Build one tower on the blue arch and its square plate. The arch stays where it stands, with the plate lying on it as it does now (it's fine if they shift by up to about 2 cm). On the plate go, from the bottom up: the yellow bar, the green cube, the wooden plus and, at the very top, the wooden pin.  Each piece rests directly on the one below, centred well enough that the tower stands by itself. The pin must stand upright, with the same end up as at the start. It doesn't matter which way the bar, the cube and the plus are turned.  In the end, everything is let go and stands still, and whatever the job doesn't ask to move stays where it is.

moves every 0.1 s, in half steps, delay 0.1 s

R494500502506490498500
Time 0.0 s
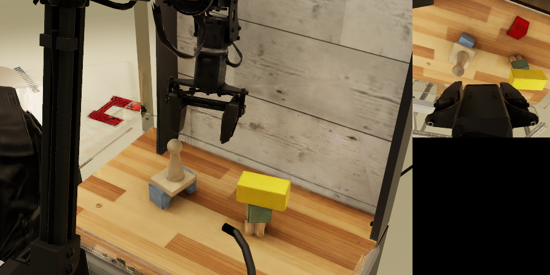C536 R495604392490595472404498527052

R489500507514478499500
R481500509518470499500
R477498510518470499500
R475498512518470499500
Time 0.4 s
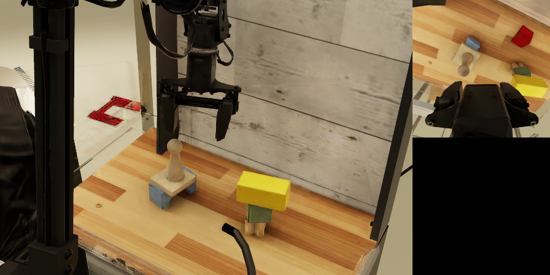C536 R493604393495598480401497512052

R475500512516470499500
R481502507512480499500
R486504505510484499500
R488504505510482499500
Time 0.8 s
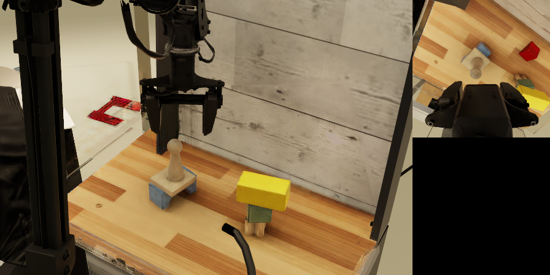C536 R489604395499599489400498497052

R485504507510482499500
R487504507508484501500
R492508505512478499500
R492512505518472499500
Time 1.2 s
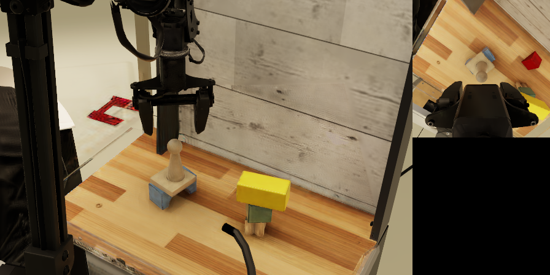C536 R487605396501600496401500485052

R494506502510482501500
hold
hold
hold
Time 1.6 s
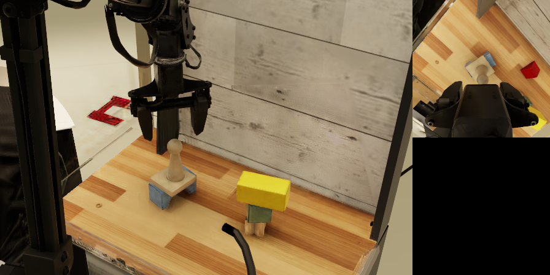C536 R487606396502600500402502478052

hold
R502518502
R504530500500502500500
R502532496
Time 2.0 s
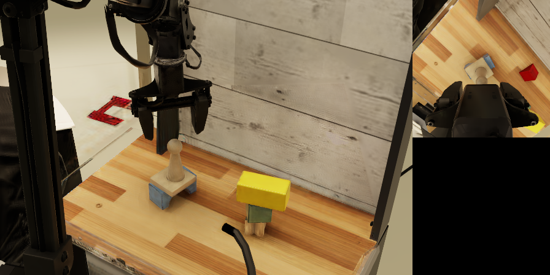C536 R487607397503600503403503477052

R502530496
R504526498
R504524498
R504522496
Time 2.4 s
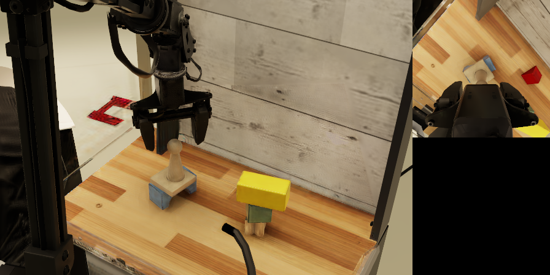C536 R487611397503600502403503477052

R502516496
R502514498
R502518498
R502518498
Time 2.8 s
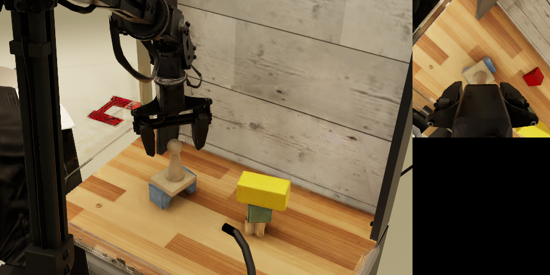C536 R487613397503600502403503477052

R500512496496502502479
R502508496498502502479
R502506498498502502489
R502504498
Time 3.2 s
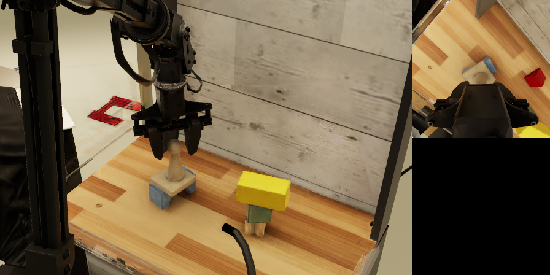C536 R487614397502600502403503477032

R500506498
R502504498
hold
R502500500500500500478
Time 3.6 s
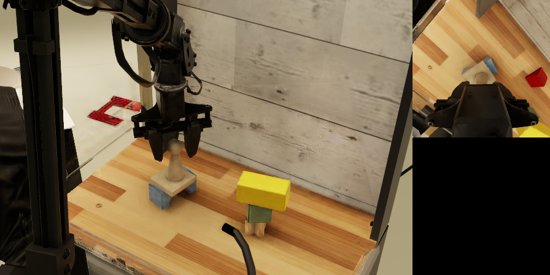C536 R487615397502600501403502477032

R500500500500500500478
R500500500500500500489
R500500500500500500492
R500500500500500500492
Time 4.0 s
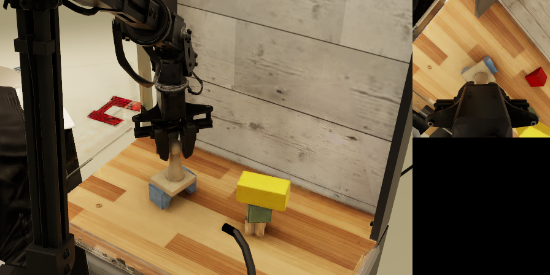C536 R487615397502600501403502477019

R500500500500500500492
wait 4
R500486502
R502470504
R509472485500488500490
R519478467502474500490
R524494454502474498490
R525514444502476500490
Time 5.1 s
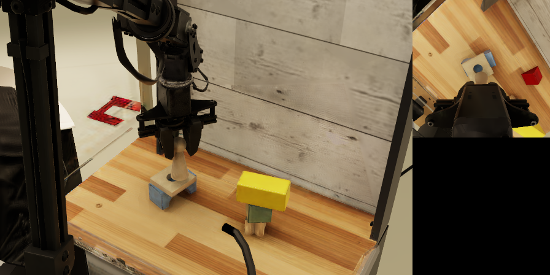C536 R489613391501600498407500462019

R517510465502486500490
R514514475502492498490
R512522479504482498490
R512524473502484498490
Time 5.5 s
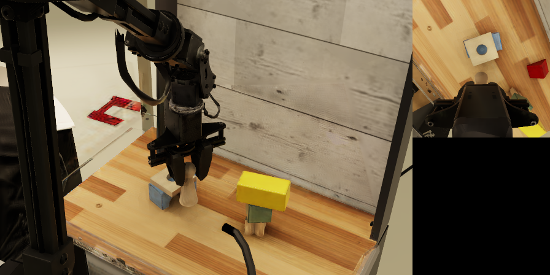C536 R492617384501600499414500449019

R509512485502494498490
R505514492500490500490
R504516498502482498490
R504516496502486498490
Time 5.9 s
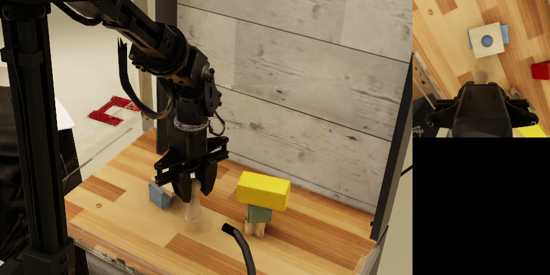C536 R493620382502600501420502441019

R502516494500490500490
R502514498
R500514500
R500514500
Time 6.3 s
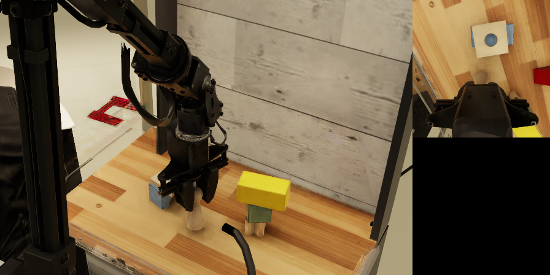C536 R494623382502600501421502438019

R500516500
R500510500
R500504500
hold
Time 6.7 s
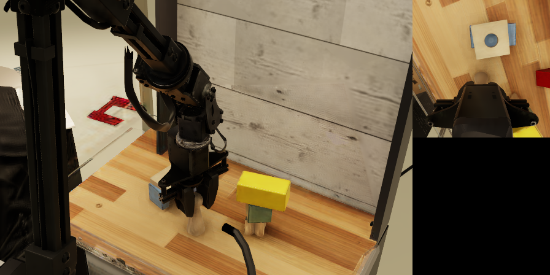C536 R494624382502600501421502438019

hold
hold
R500502500500500500524
R500502500500500500524
R500500500502500500516
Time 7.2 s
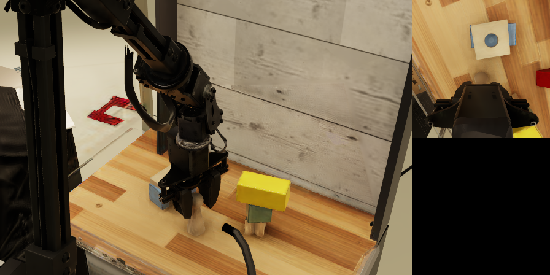C536 R494625382501600501422502438040

hold
hold
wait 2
R502480502500500500510
R504460504500500500510
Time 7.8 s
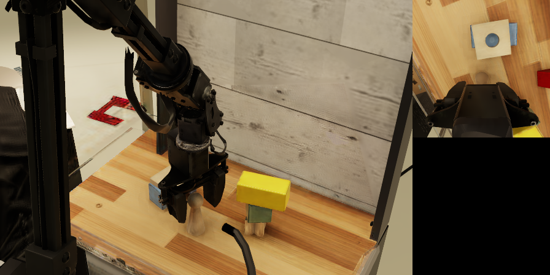C536 R494625382501600501421501438046

R512436505500484500506
R522416506502466498500
R546422506504464496500
R566434503504464496500
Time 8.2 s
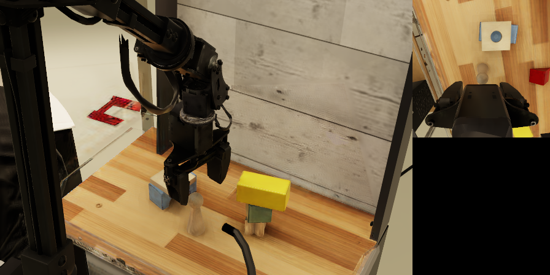C536 R497612381500600499436500423051

R568462499502472498500
R558484497502482498500
R544494496500486498500
R534498497498490500500
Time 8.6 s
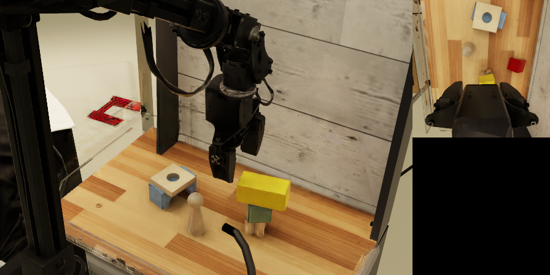C536 R508607381502600503451504413051

R526498498498492500500
R520504498498490500500
R516506499500488500500
R514508501500488500500
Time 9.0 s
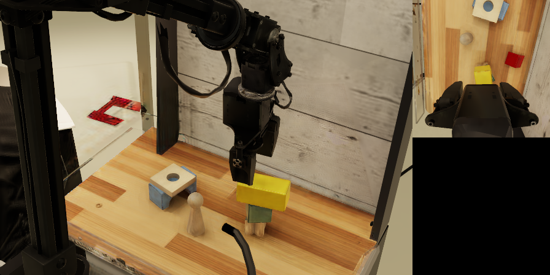C536 R512608380501600501460502408051

R516506501500488500500
R516508503500488498500
R516508503500490498500
R510502505500494498500
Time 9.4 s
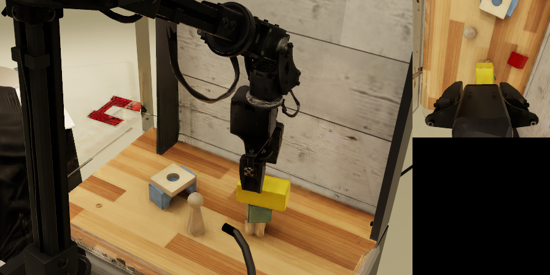C536 R513610380501600500467501406051

R508498505
R508496505
R506496506
R506496506
R506498504
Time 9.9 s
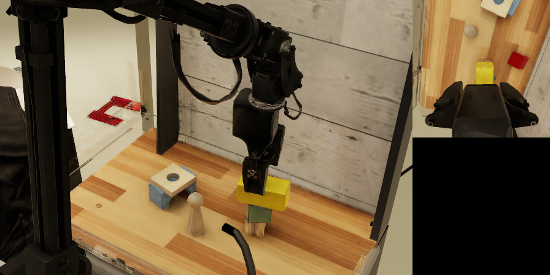C536 R514610380501600501467501406051

R504498502
hold
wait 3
R498514500
R494526500
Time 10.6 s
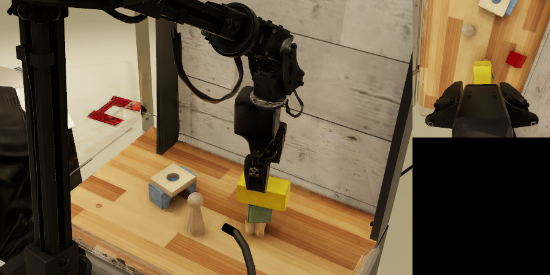C536 R515610381502600502467503406051

R492530495498502504500
R491528493
R491524493
R491522493
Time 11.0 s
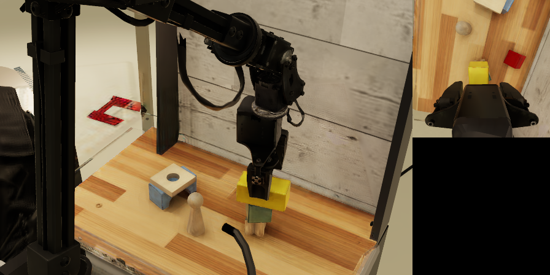C536 R515614382503600503467503406051

R491518493
R491518493
R490520495
R491518493
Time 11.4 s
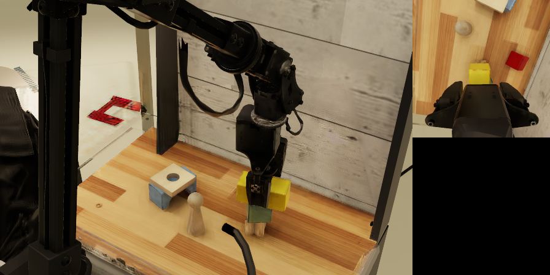C536 R515617381503600503467504406051

R491510493498502504468
R492506495498502502468
R492506497498500502481
R492504495498500502492
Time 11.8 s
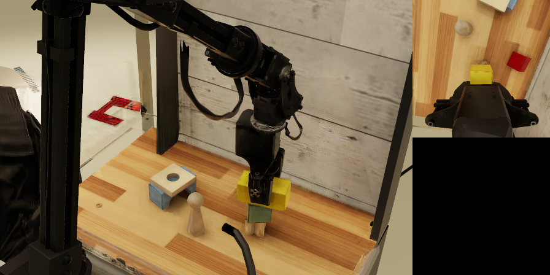C536 R515618381503600502467503406028

R490504495498502502492
R494504496498500502492
R496504496
R496502498
R496502498
R496502496
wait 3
R502486500
R504470500
R487464513502514500490
R470464528502528498490
R455470541504528496490
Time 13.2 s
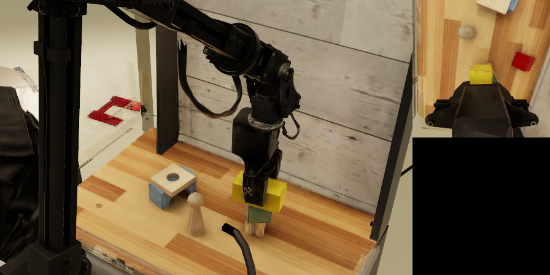C536 R512616381500600499455499411028

R444478548504526496490
R442484548504526496490
R442488548504524496490
R442492548504526496490
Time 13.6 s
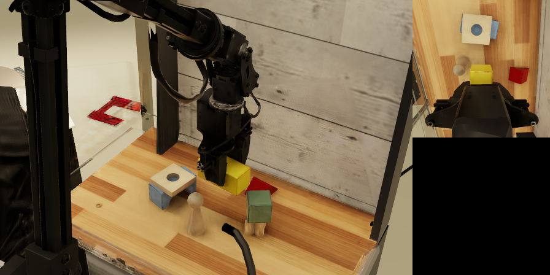C536 R500615388500600500434500425028

R444496544504524496490
R465496533504510496490
R474496530504508496490
R477500532506514496490
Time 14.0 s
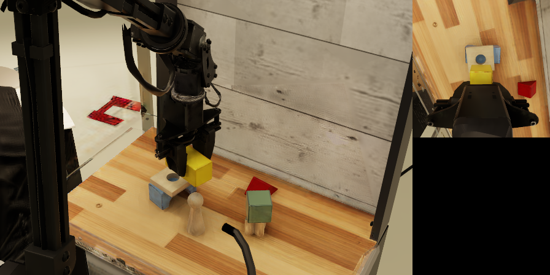C536 R491616391500600498423499436028

R477500534506510496490
R482500531506508496490
R488496527508504497490
R494496526508506497490
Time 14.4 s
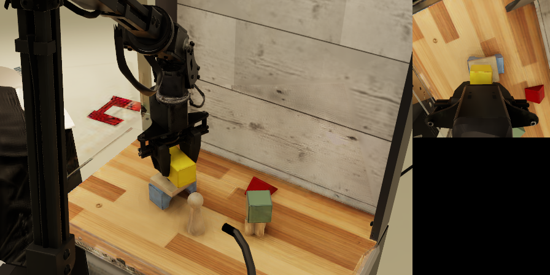C536 R487618394500600498418499442028

R496500524506510496490
R498502522506512496490
R498502522506512496490
R498500522506510496490
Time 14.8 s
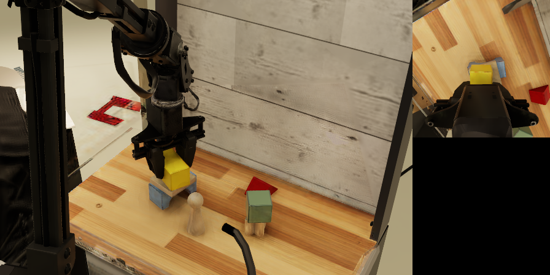C536 R485620395501600498413500451028

R498496520506504496490
R500492520508498497490
R504490520508498499490
R505490518506498498490
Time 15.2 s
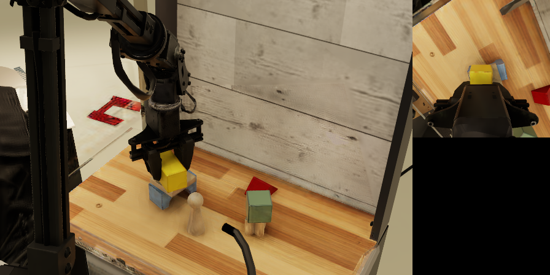C536 R485621395501600498412500453028

R505490516506500498490
R505488518506500496490
R503492512
R501494508
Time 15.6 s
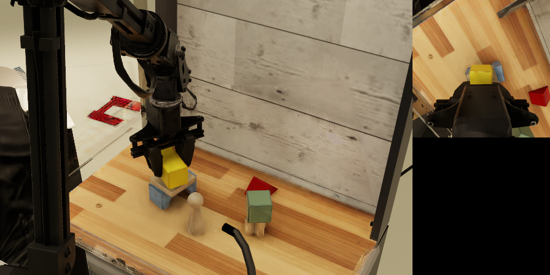C536 R485620397502600500412502453028

R500496504
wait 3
R502504498
R504510494
R505512492498500502490
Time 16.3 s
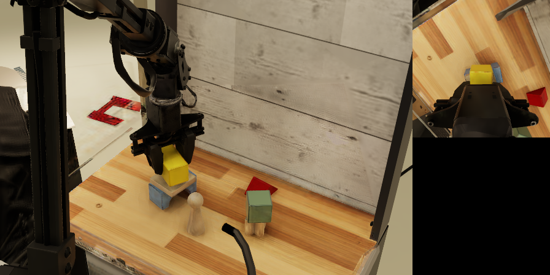C536 R485620398502600502412503452028

R505510490
R502512494
R501516492
R502512494
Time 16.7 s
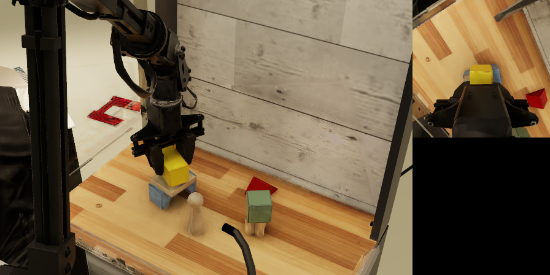C536 R485621398502600502412503452028

R500508494
R500506494
R502506494
R500504494
R500504494
R500504494
R502504494
R500504496
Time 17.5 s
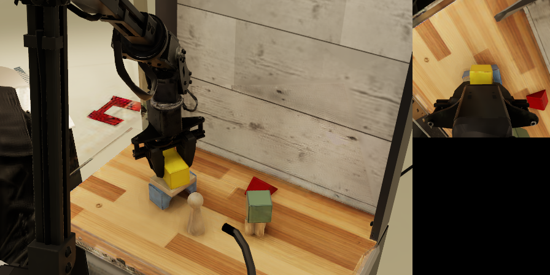C536 R486622398502600502412503452028

hold
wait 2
R500500498500500500524
R500500498500500500524
R500500500500500500516
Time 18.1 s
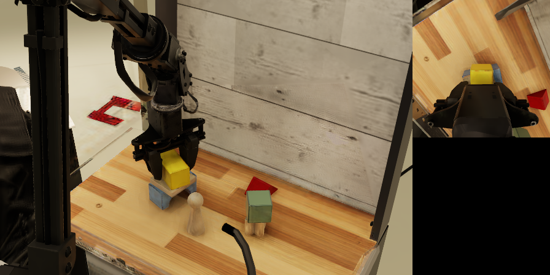C536 R486622397502600501412502452050

hold
hold
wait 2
R502476504
R502452506
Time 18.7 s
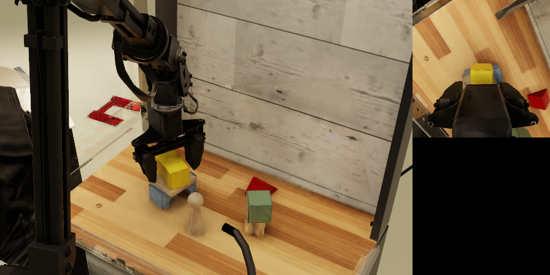C536 R486622397502600501412502452051

R523436490500514502500
R548420482504530500500
R565448469504534498500
R569478467504530498500
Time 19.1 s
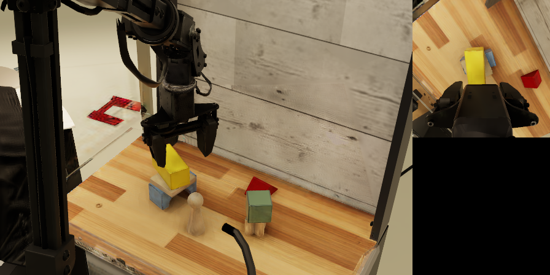C536 R493611393502600500407502463051

R563496465502528500500
R557508464500526500500
R551514466500524500500
R542514473502520500500
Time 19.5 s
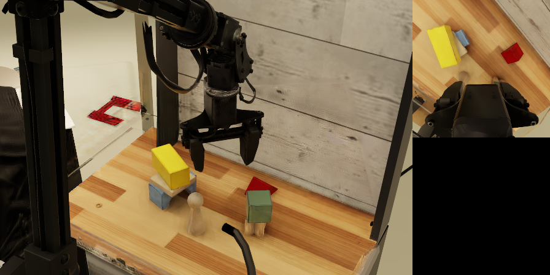C536 R505612387503600500402503480051

R534512477500516502500
R523510484500512502500
R517512487500512502500
R515512489500514500500
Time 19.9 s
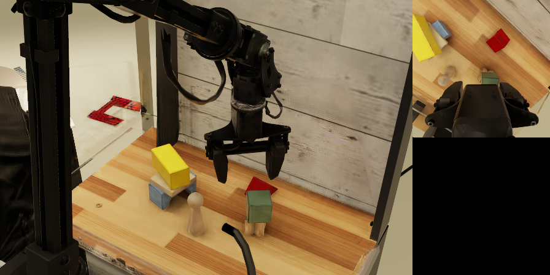C536 R511614383503600501401503490051

R511512491500514500500
R509512493500512502500
R509510493500510502500
R509510493500512500500
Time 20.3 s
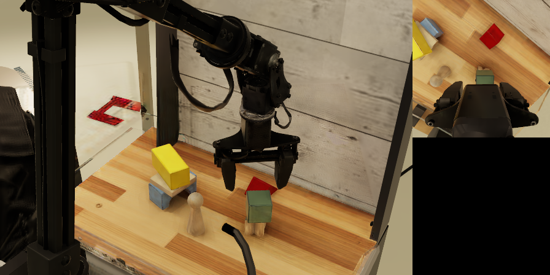C536 R512616382503600501400503495051

R511510493500512500500
R504508494498506502500
hold
hold
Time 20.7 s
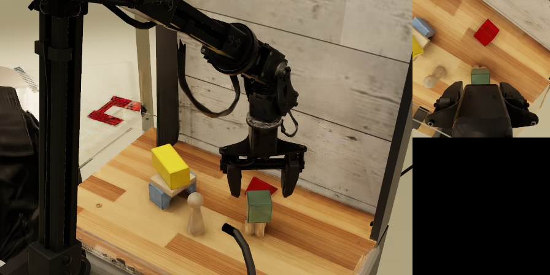C536 R514617381503600500400503499051

hold
R498512502
R496524504500498500500
R494526502
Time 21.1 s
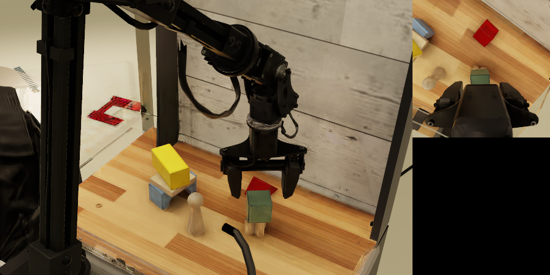C536 R514619382503600501400503500051

R494522500500494502500
R496518502
R494516502
R494512502
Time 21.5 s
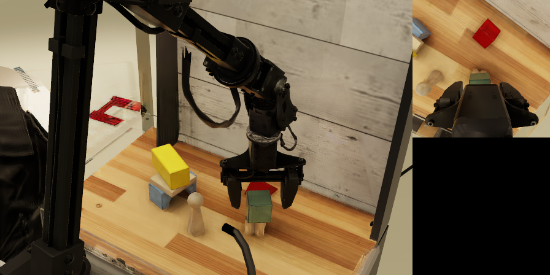C536 R514623381503600501400503499051

R496512500
R496514500
R496514500
R496508500498498502469
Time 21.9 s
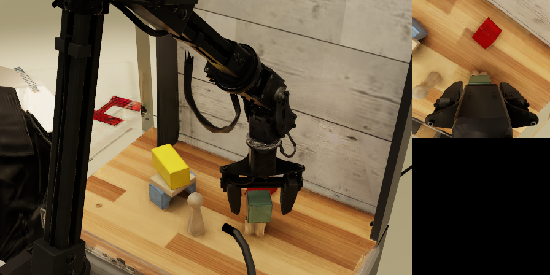C536 R514625381503600501400503499051

R496502502500498500469
R496500500500498500482
R496500502500498500492
R496500502500498500492
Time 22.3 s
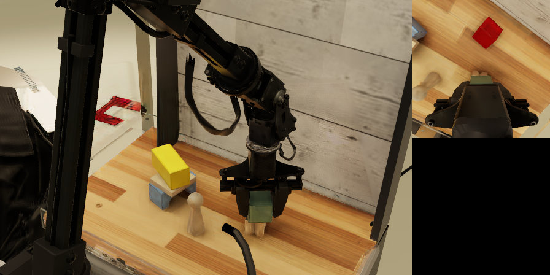C536 R514625381502600501400502499030

R498500500500498500492
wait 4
R500478502
R502454506
R470442522
R443434542502502498490
R436442551
R438454547502498498490
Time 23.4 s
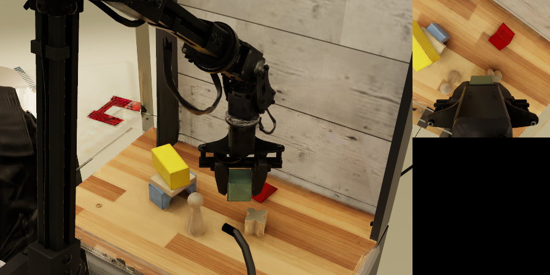C536 R504616386501600499400501500029

R445462538502500498490
R449470538
R453476534502500498490
R460482529
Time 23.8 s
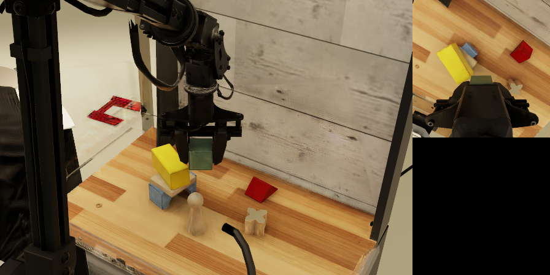C536 R493611392501600500400501501029

R468484524500500498490
R476486518
R485496515
R491504511
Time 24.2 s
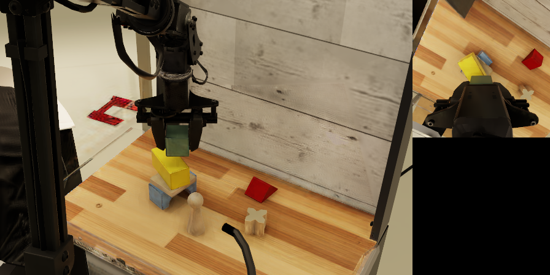C536 R487610396501600501400501501029

R495506510500504498490
R495506510
R495508512
R495508512
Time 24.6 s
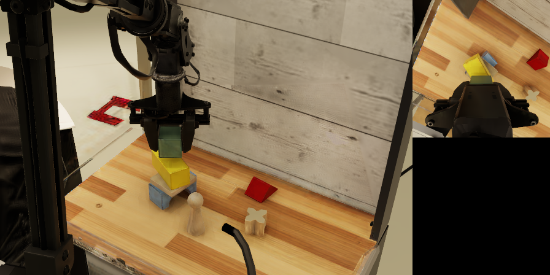C536 R485612396501600500400501502029

R497506510
R501502508
R504498506
R506496506
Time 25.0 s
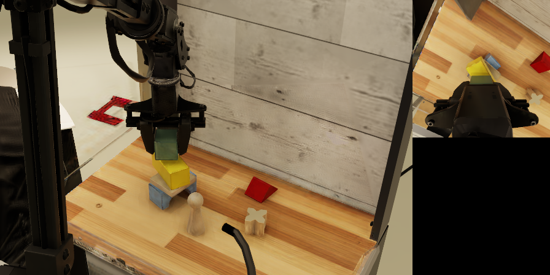C536 R484613397501600500400501502029

R506496506
R504496506
R502498504
hold
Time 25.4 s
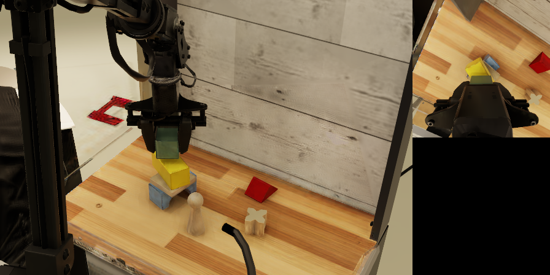C536 R485612397502600500400502502029

hold
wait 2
R500506498
R500512496
R498514494498502502490
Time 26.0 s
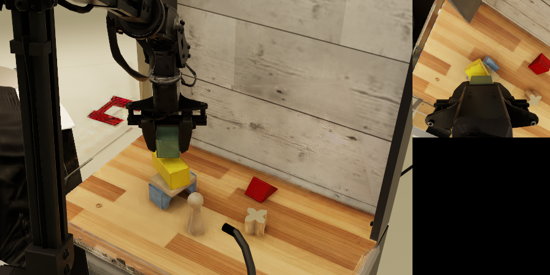C536 R485613398502600502400502502029

R499516492
R500516494
R498512494
R499508492
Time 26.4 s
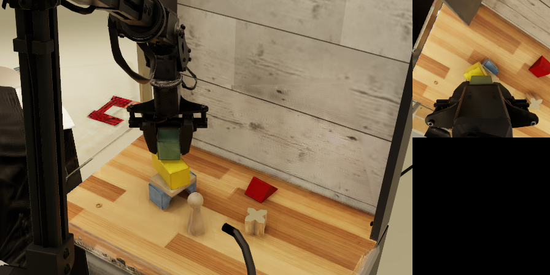C536 R485614399502600502400502503029

R499506492
R499506492
R499506492
R498504496
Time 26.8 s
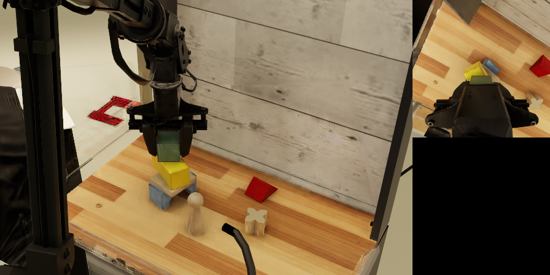C536 R485615398502600501400502503029

hold
hold
R498500498500500500523
R500500498500500500523
R500500500500500500515
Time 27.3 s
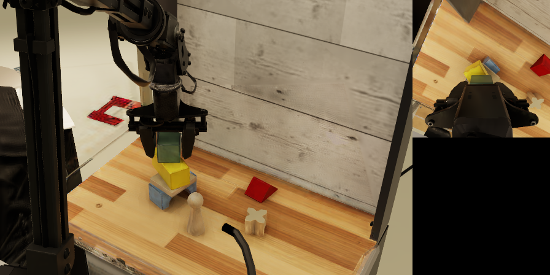C536 R485615398502600500400502503049

hold
hold
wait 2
R502476502
R502452504
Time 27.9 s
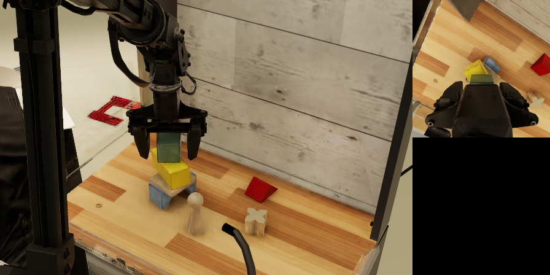C536 R485615397502600500400502503051

R515426493500504500500
R531400490504508500500
R548444478504508498500
R563494469504508498500
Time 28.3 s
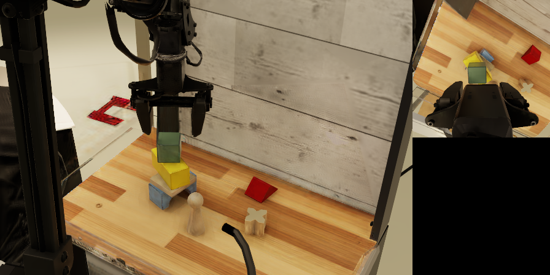C536 R491602395502600500400502507051

R561514465500508500500
R555532462498510500500
R551542466500510500500
R549548466500508500500
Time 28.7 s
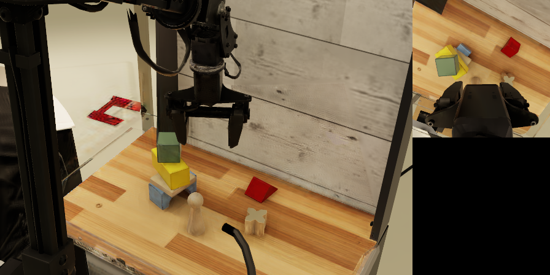C536 R501608389503600502401503512051

R545552467498508502500
R536550471496508502500
R530542476498506502500
R524534482
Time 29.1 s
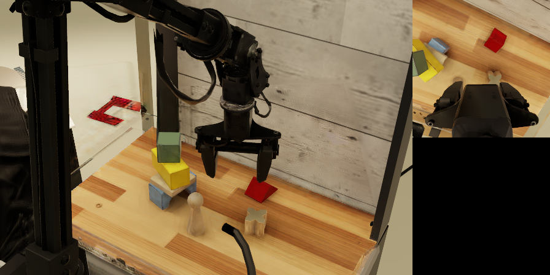C536 R508616385504600501401503515051

R517526485498504502500
R513522487498506502500
R509520491
R507518491
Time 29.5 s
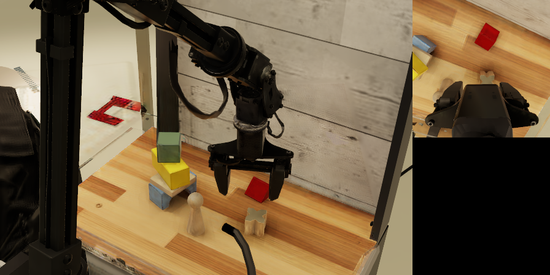C536 R511620383503600501402503518051

R507516492500502502500
R507516492
R507516491498504502500
R505516490
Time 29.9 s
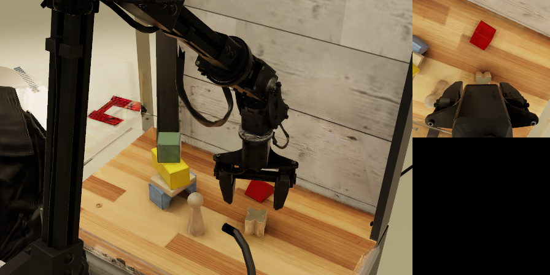C536 R512623382503600501402503519051

R505510492
R502504496
hold
hold
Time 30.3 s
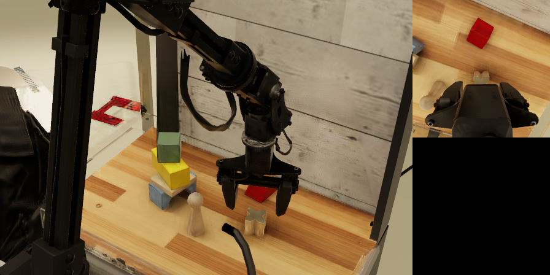C536 R513624382503600500402503520051

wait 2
R498514500
R498522502
R496524500500502502500
R494520500
R496518500
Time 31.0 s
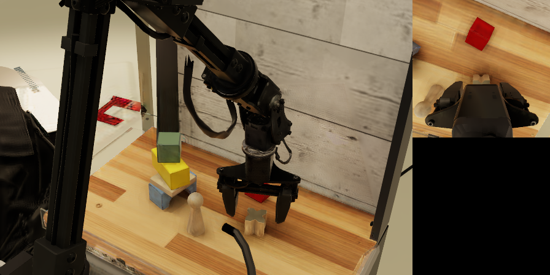C536 R513628382503600501402502521051

R496516502
R496516502
R496516500
R498512500
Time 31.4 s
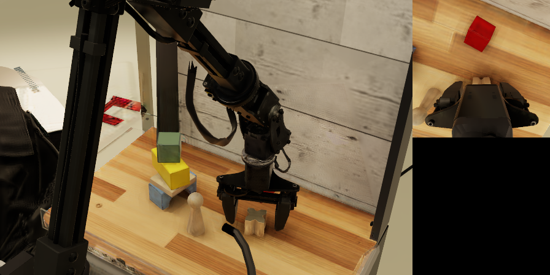C536 R513631382503600501402502521051

R498506500500500500464
R498500502500500500464
R496500502500500500478
R498500500500500500492
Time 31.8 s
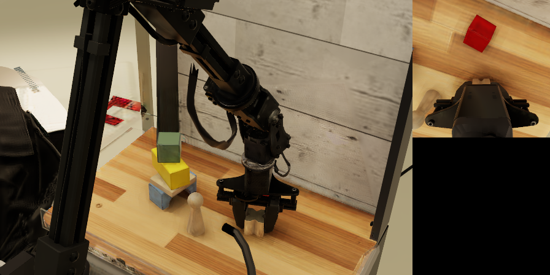C536 R513632382503600501402502521024

R498500500498500500492
R498500500500500500492
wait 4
R504476502
R508454505
R497426508500494500490
R487402517502488498490
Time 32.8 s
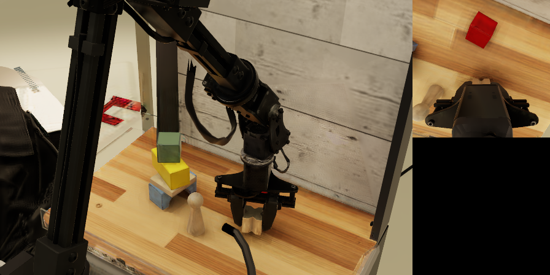C536 R511624380500600498402500520024

R471398534504484496490
R454406545504482496490
R446428546504482496490
R446444544504484496490
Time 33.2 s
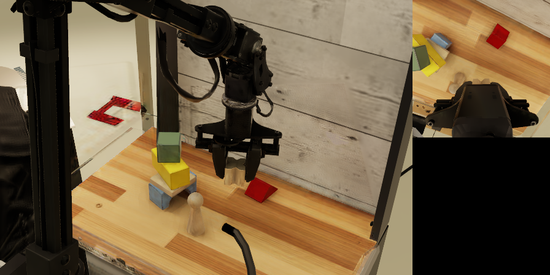C536 R503610387500600499401500511024

R451456538502486496490
R451466538502488496490
R453476534502488498490
R459480531502488498490
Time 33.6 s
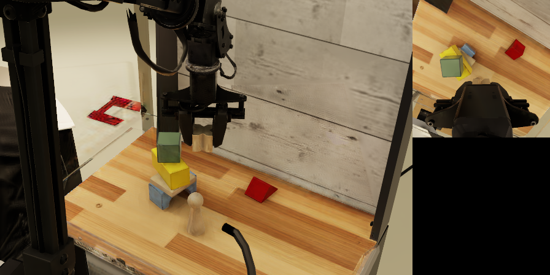C536 R494605393501600500400501504024

R468482526502492498490
R474488520500494498490
R481494517500494498490
R487502513500492498490
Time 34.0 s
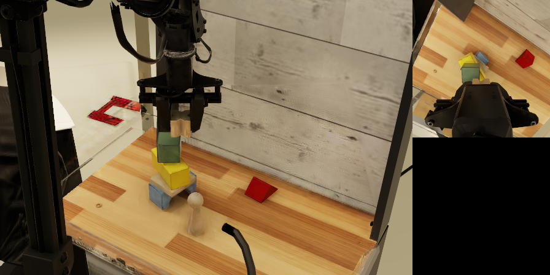C536 R488603397502600501400502499024

R491504511500494498490
R491504511500494498490
R489504511502494498490
R491504513502494498490
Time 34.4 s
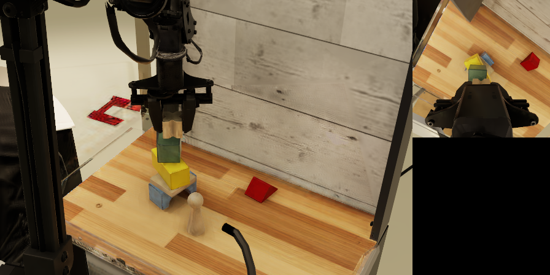C536 R486605397502600500400502496024

R495504512
R497500510
R501496508
R501494508
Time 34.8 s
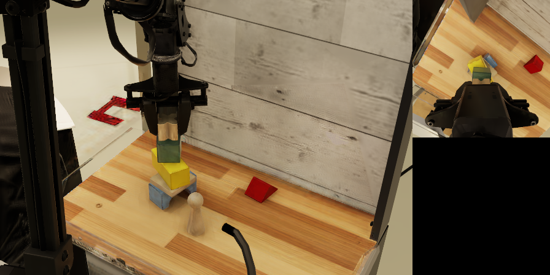C536 R485606398501600500400501495024

R503494508
R503496508
R502496506
R500498504
hold
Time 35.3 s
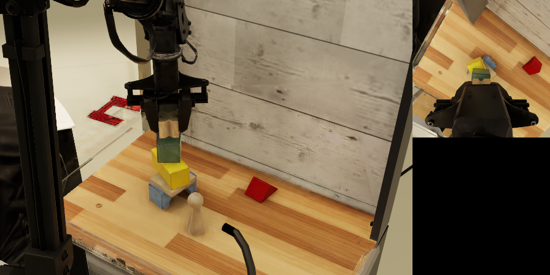C536 R485605399502600501400502494024

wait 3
R498504498
R498512496
R495516492498500502490
R495514492
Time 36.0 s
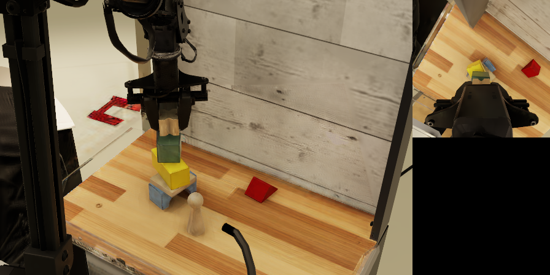C536 R485605400503600503400503494024

R497516490
R497518492
R497512492
R497508492
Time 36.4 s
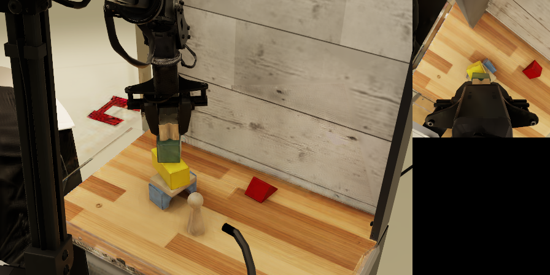C536 R485607400503600503400503494024

R496506494
R496506494
R497506492
R496504494
R496504496
R498504496
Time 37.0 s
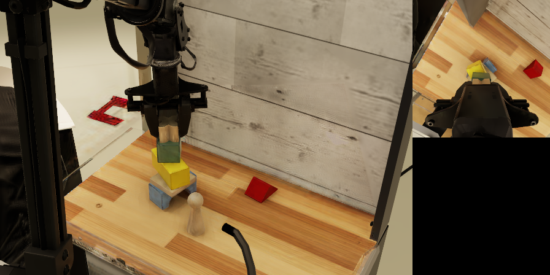C536 R485608399503600502400503494024

R498502496
R500502496
R498502496
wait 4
R500498500
R500496500
R502498498498500502524
R500498500500500502524
R502496502500500500515
R502494502
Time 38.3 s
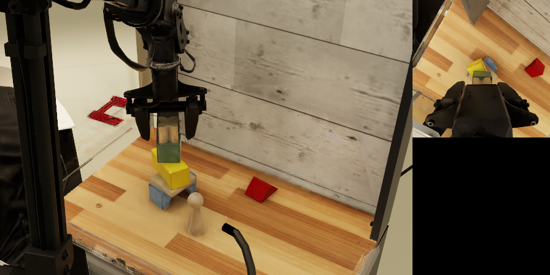C536 R485608398502600501400502494046

R502494504
R502496504
R502496502
R502480502500500500506
R504462502500500500506
R511448489
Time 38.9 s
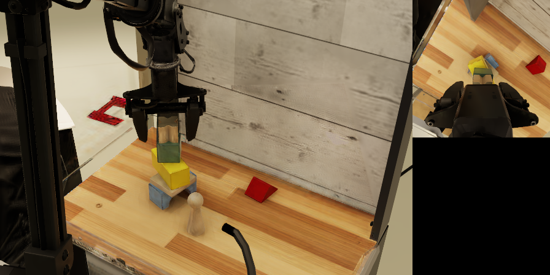C536 R485607397501600498400501494051

R518438471
R527474460
R532520452
R525534458
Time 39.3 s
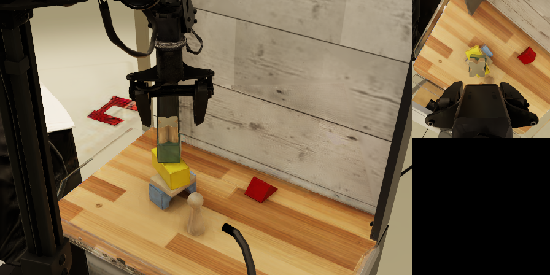C536 R488602390502600499400502493051

R521534468
R518532475
R516532477
R513526483
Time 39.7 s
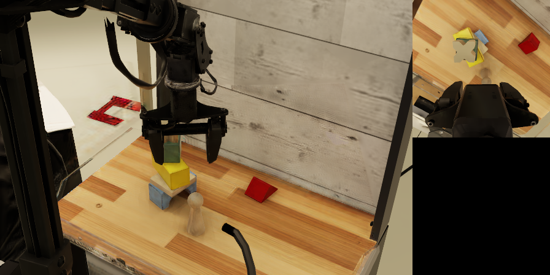C536 R491609385502600499400502494051

R509520487
R507516491
R506516496
R506516496
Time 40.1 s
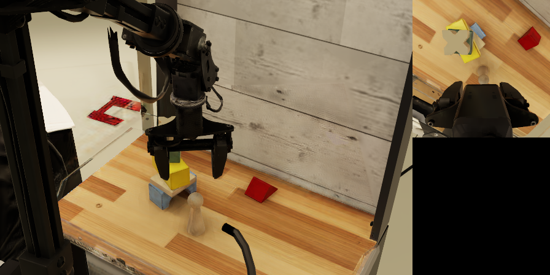C536 R493612383502600500400502494051

R504516494
R504518494
R504516496
R504514496
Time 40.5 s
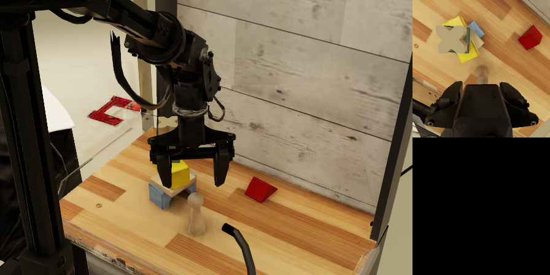C536 R493614382502600500400502494051

R502508498
R502504498
hold
hold
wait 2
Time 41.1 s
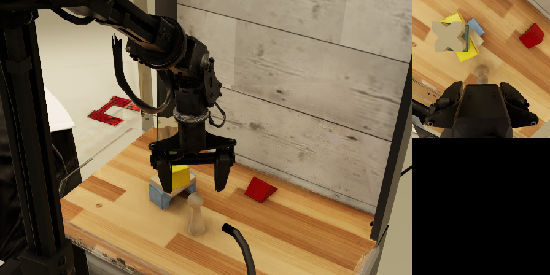C536 R493615381502600500400502494051

hold
hold
hold
R500516502
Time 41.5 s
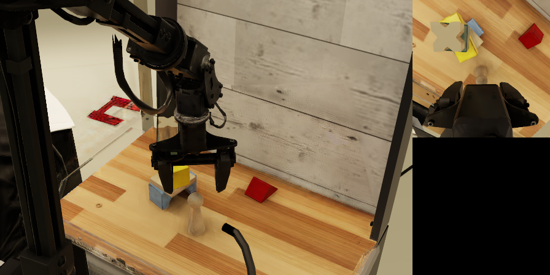C536 R493616381502600501400502494051

R498526502
R498528498
R498522498
R496518502
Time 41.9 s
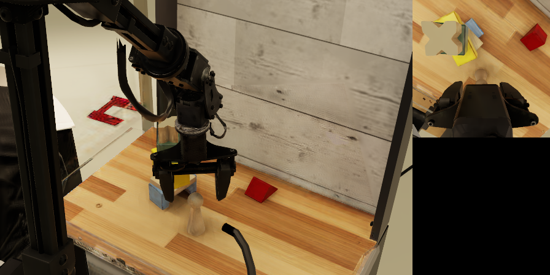C536 R494620382502600501400503494051

R496516500498498500500
R498512500
R498514500
R498514500
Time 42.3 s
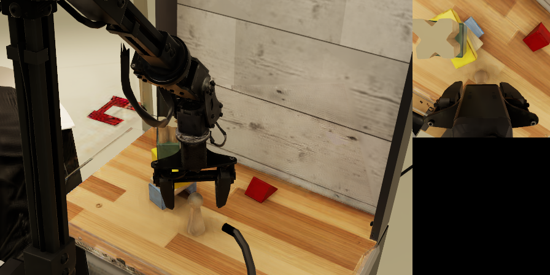C536 R494623382502600501400503494051

R498512500
R498506500500498500480
R498502500500500500480
R498502500500500500489
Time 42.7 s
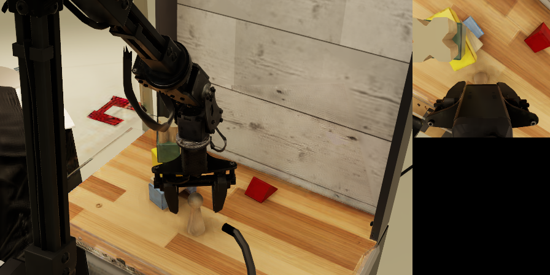C536 R494624382502600501400503494033

hold
hold
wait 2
R500500500500500500478
R500500500500500500478
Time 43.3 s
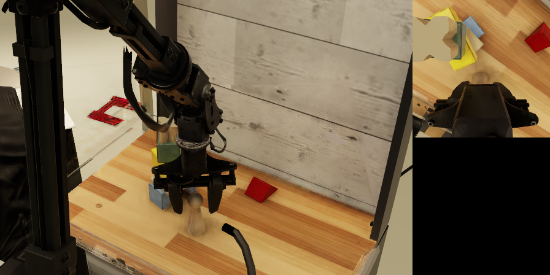C536 R494624382502600501400503494021

R500500500500500500489
R500500500500500500492
R500500500500500500492
R500500500500500500492
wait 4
R502478502
R506456504
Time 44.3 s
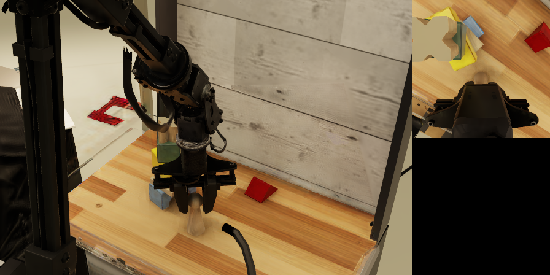C536 R494624382502600501400502494019

R504426506
R503400514
R500390524506500496490
R496394528
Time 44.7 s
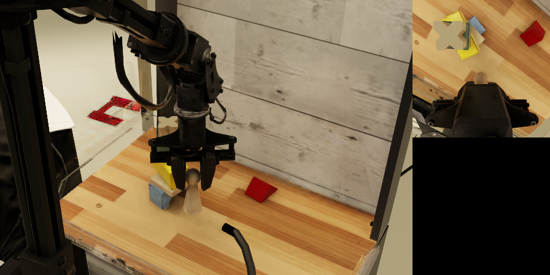C536 R493609382501600498400500494019

R485400539
R480404545
R476430548
R476456544
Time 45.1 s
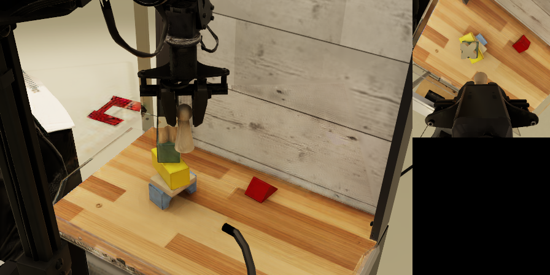C536 R490592390501600501400501495019

R479472536
R484482529
R488486519
R495498512
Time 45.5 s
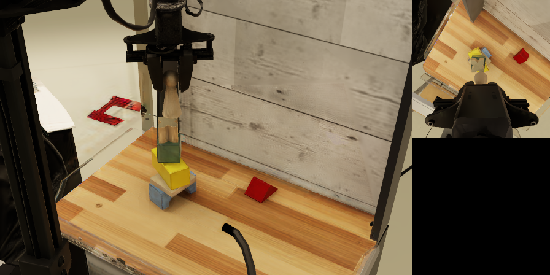C536 R486588396501600502400501494019

R497506508
R498510506498502498490
R500510506
R499510508
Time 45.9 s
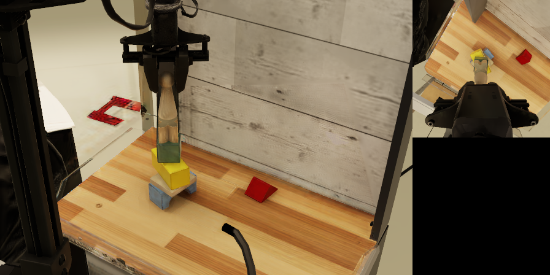C536 R485590397501600500400501495019

R499510508
R500508506
R500502504
hold
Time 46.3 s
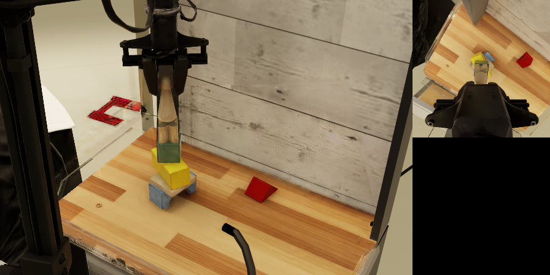C536 R485591398501600501400501495019

hold
hold
hold
hold
hold
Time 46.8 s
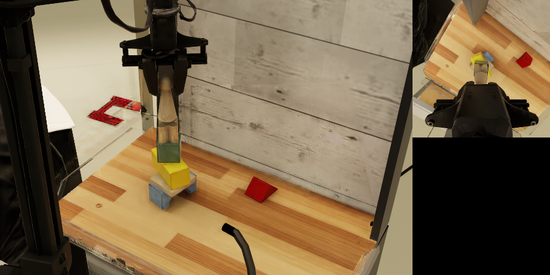C536 R485591398502600501400502495019

R500504502
R498510504
R496510504500500502490
R498512500
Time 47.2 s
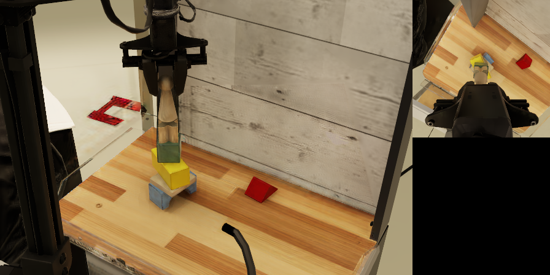C536 R485592399502600501400502495019

R498514498
R498510496
R500504498
hold
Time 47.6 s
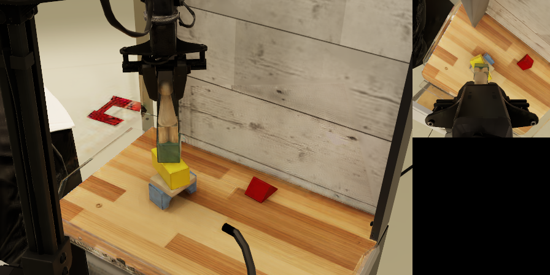C536 R485594399502600501400502495019

hold
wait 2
R498502498500500500524
R500502498500500500524
R500502498500500502516
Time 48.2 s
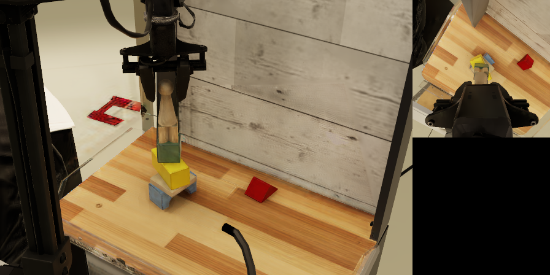C536 R485594399502600501400502495039

hold
hold
hold
hold
R500478502500500500511
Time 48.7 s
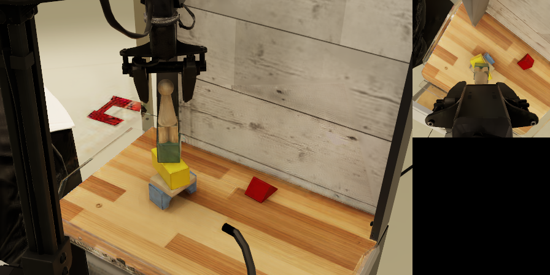C536 R485594399502600501400502495041

R500456502500500500511
R498438496500500500506
R498430494
R494438479
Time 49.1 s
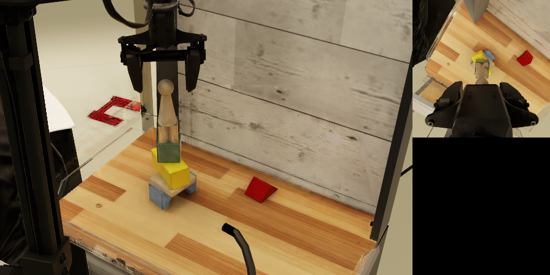C536 R484587397501600498400501495051

R491452465
R494470473
R497488486
R499496492
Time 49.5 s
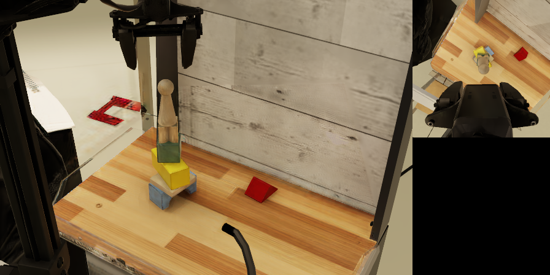C536 R484581394502600502400502495051

R498496494
R498496494
R500494494
R500496496
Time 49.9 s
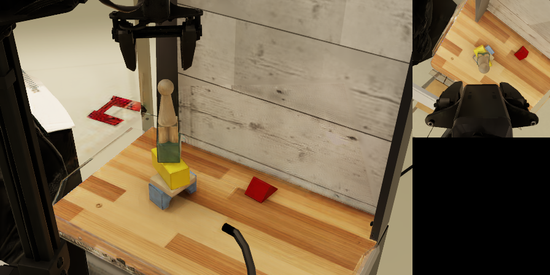C536 R484580394502600501400502495051

hold
hold
hold
hold
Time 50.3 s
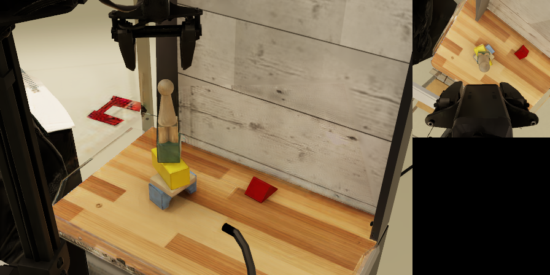C536 R484580394502600501400502495051

hold
hold
hold
hold
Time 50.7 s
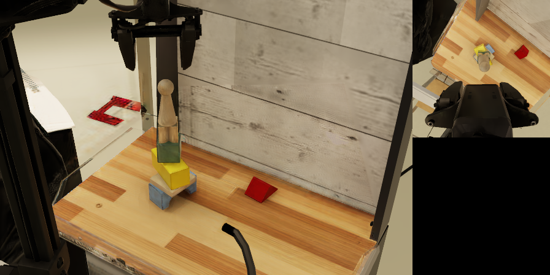C536 R484580394502600501400502495051

hold
hold
hold
hold
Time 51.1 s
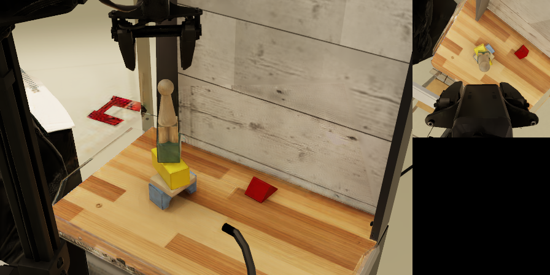C536 R484580394502600501400502495051

done
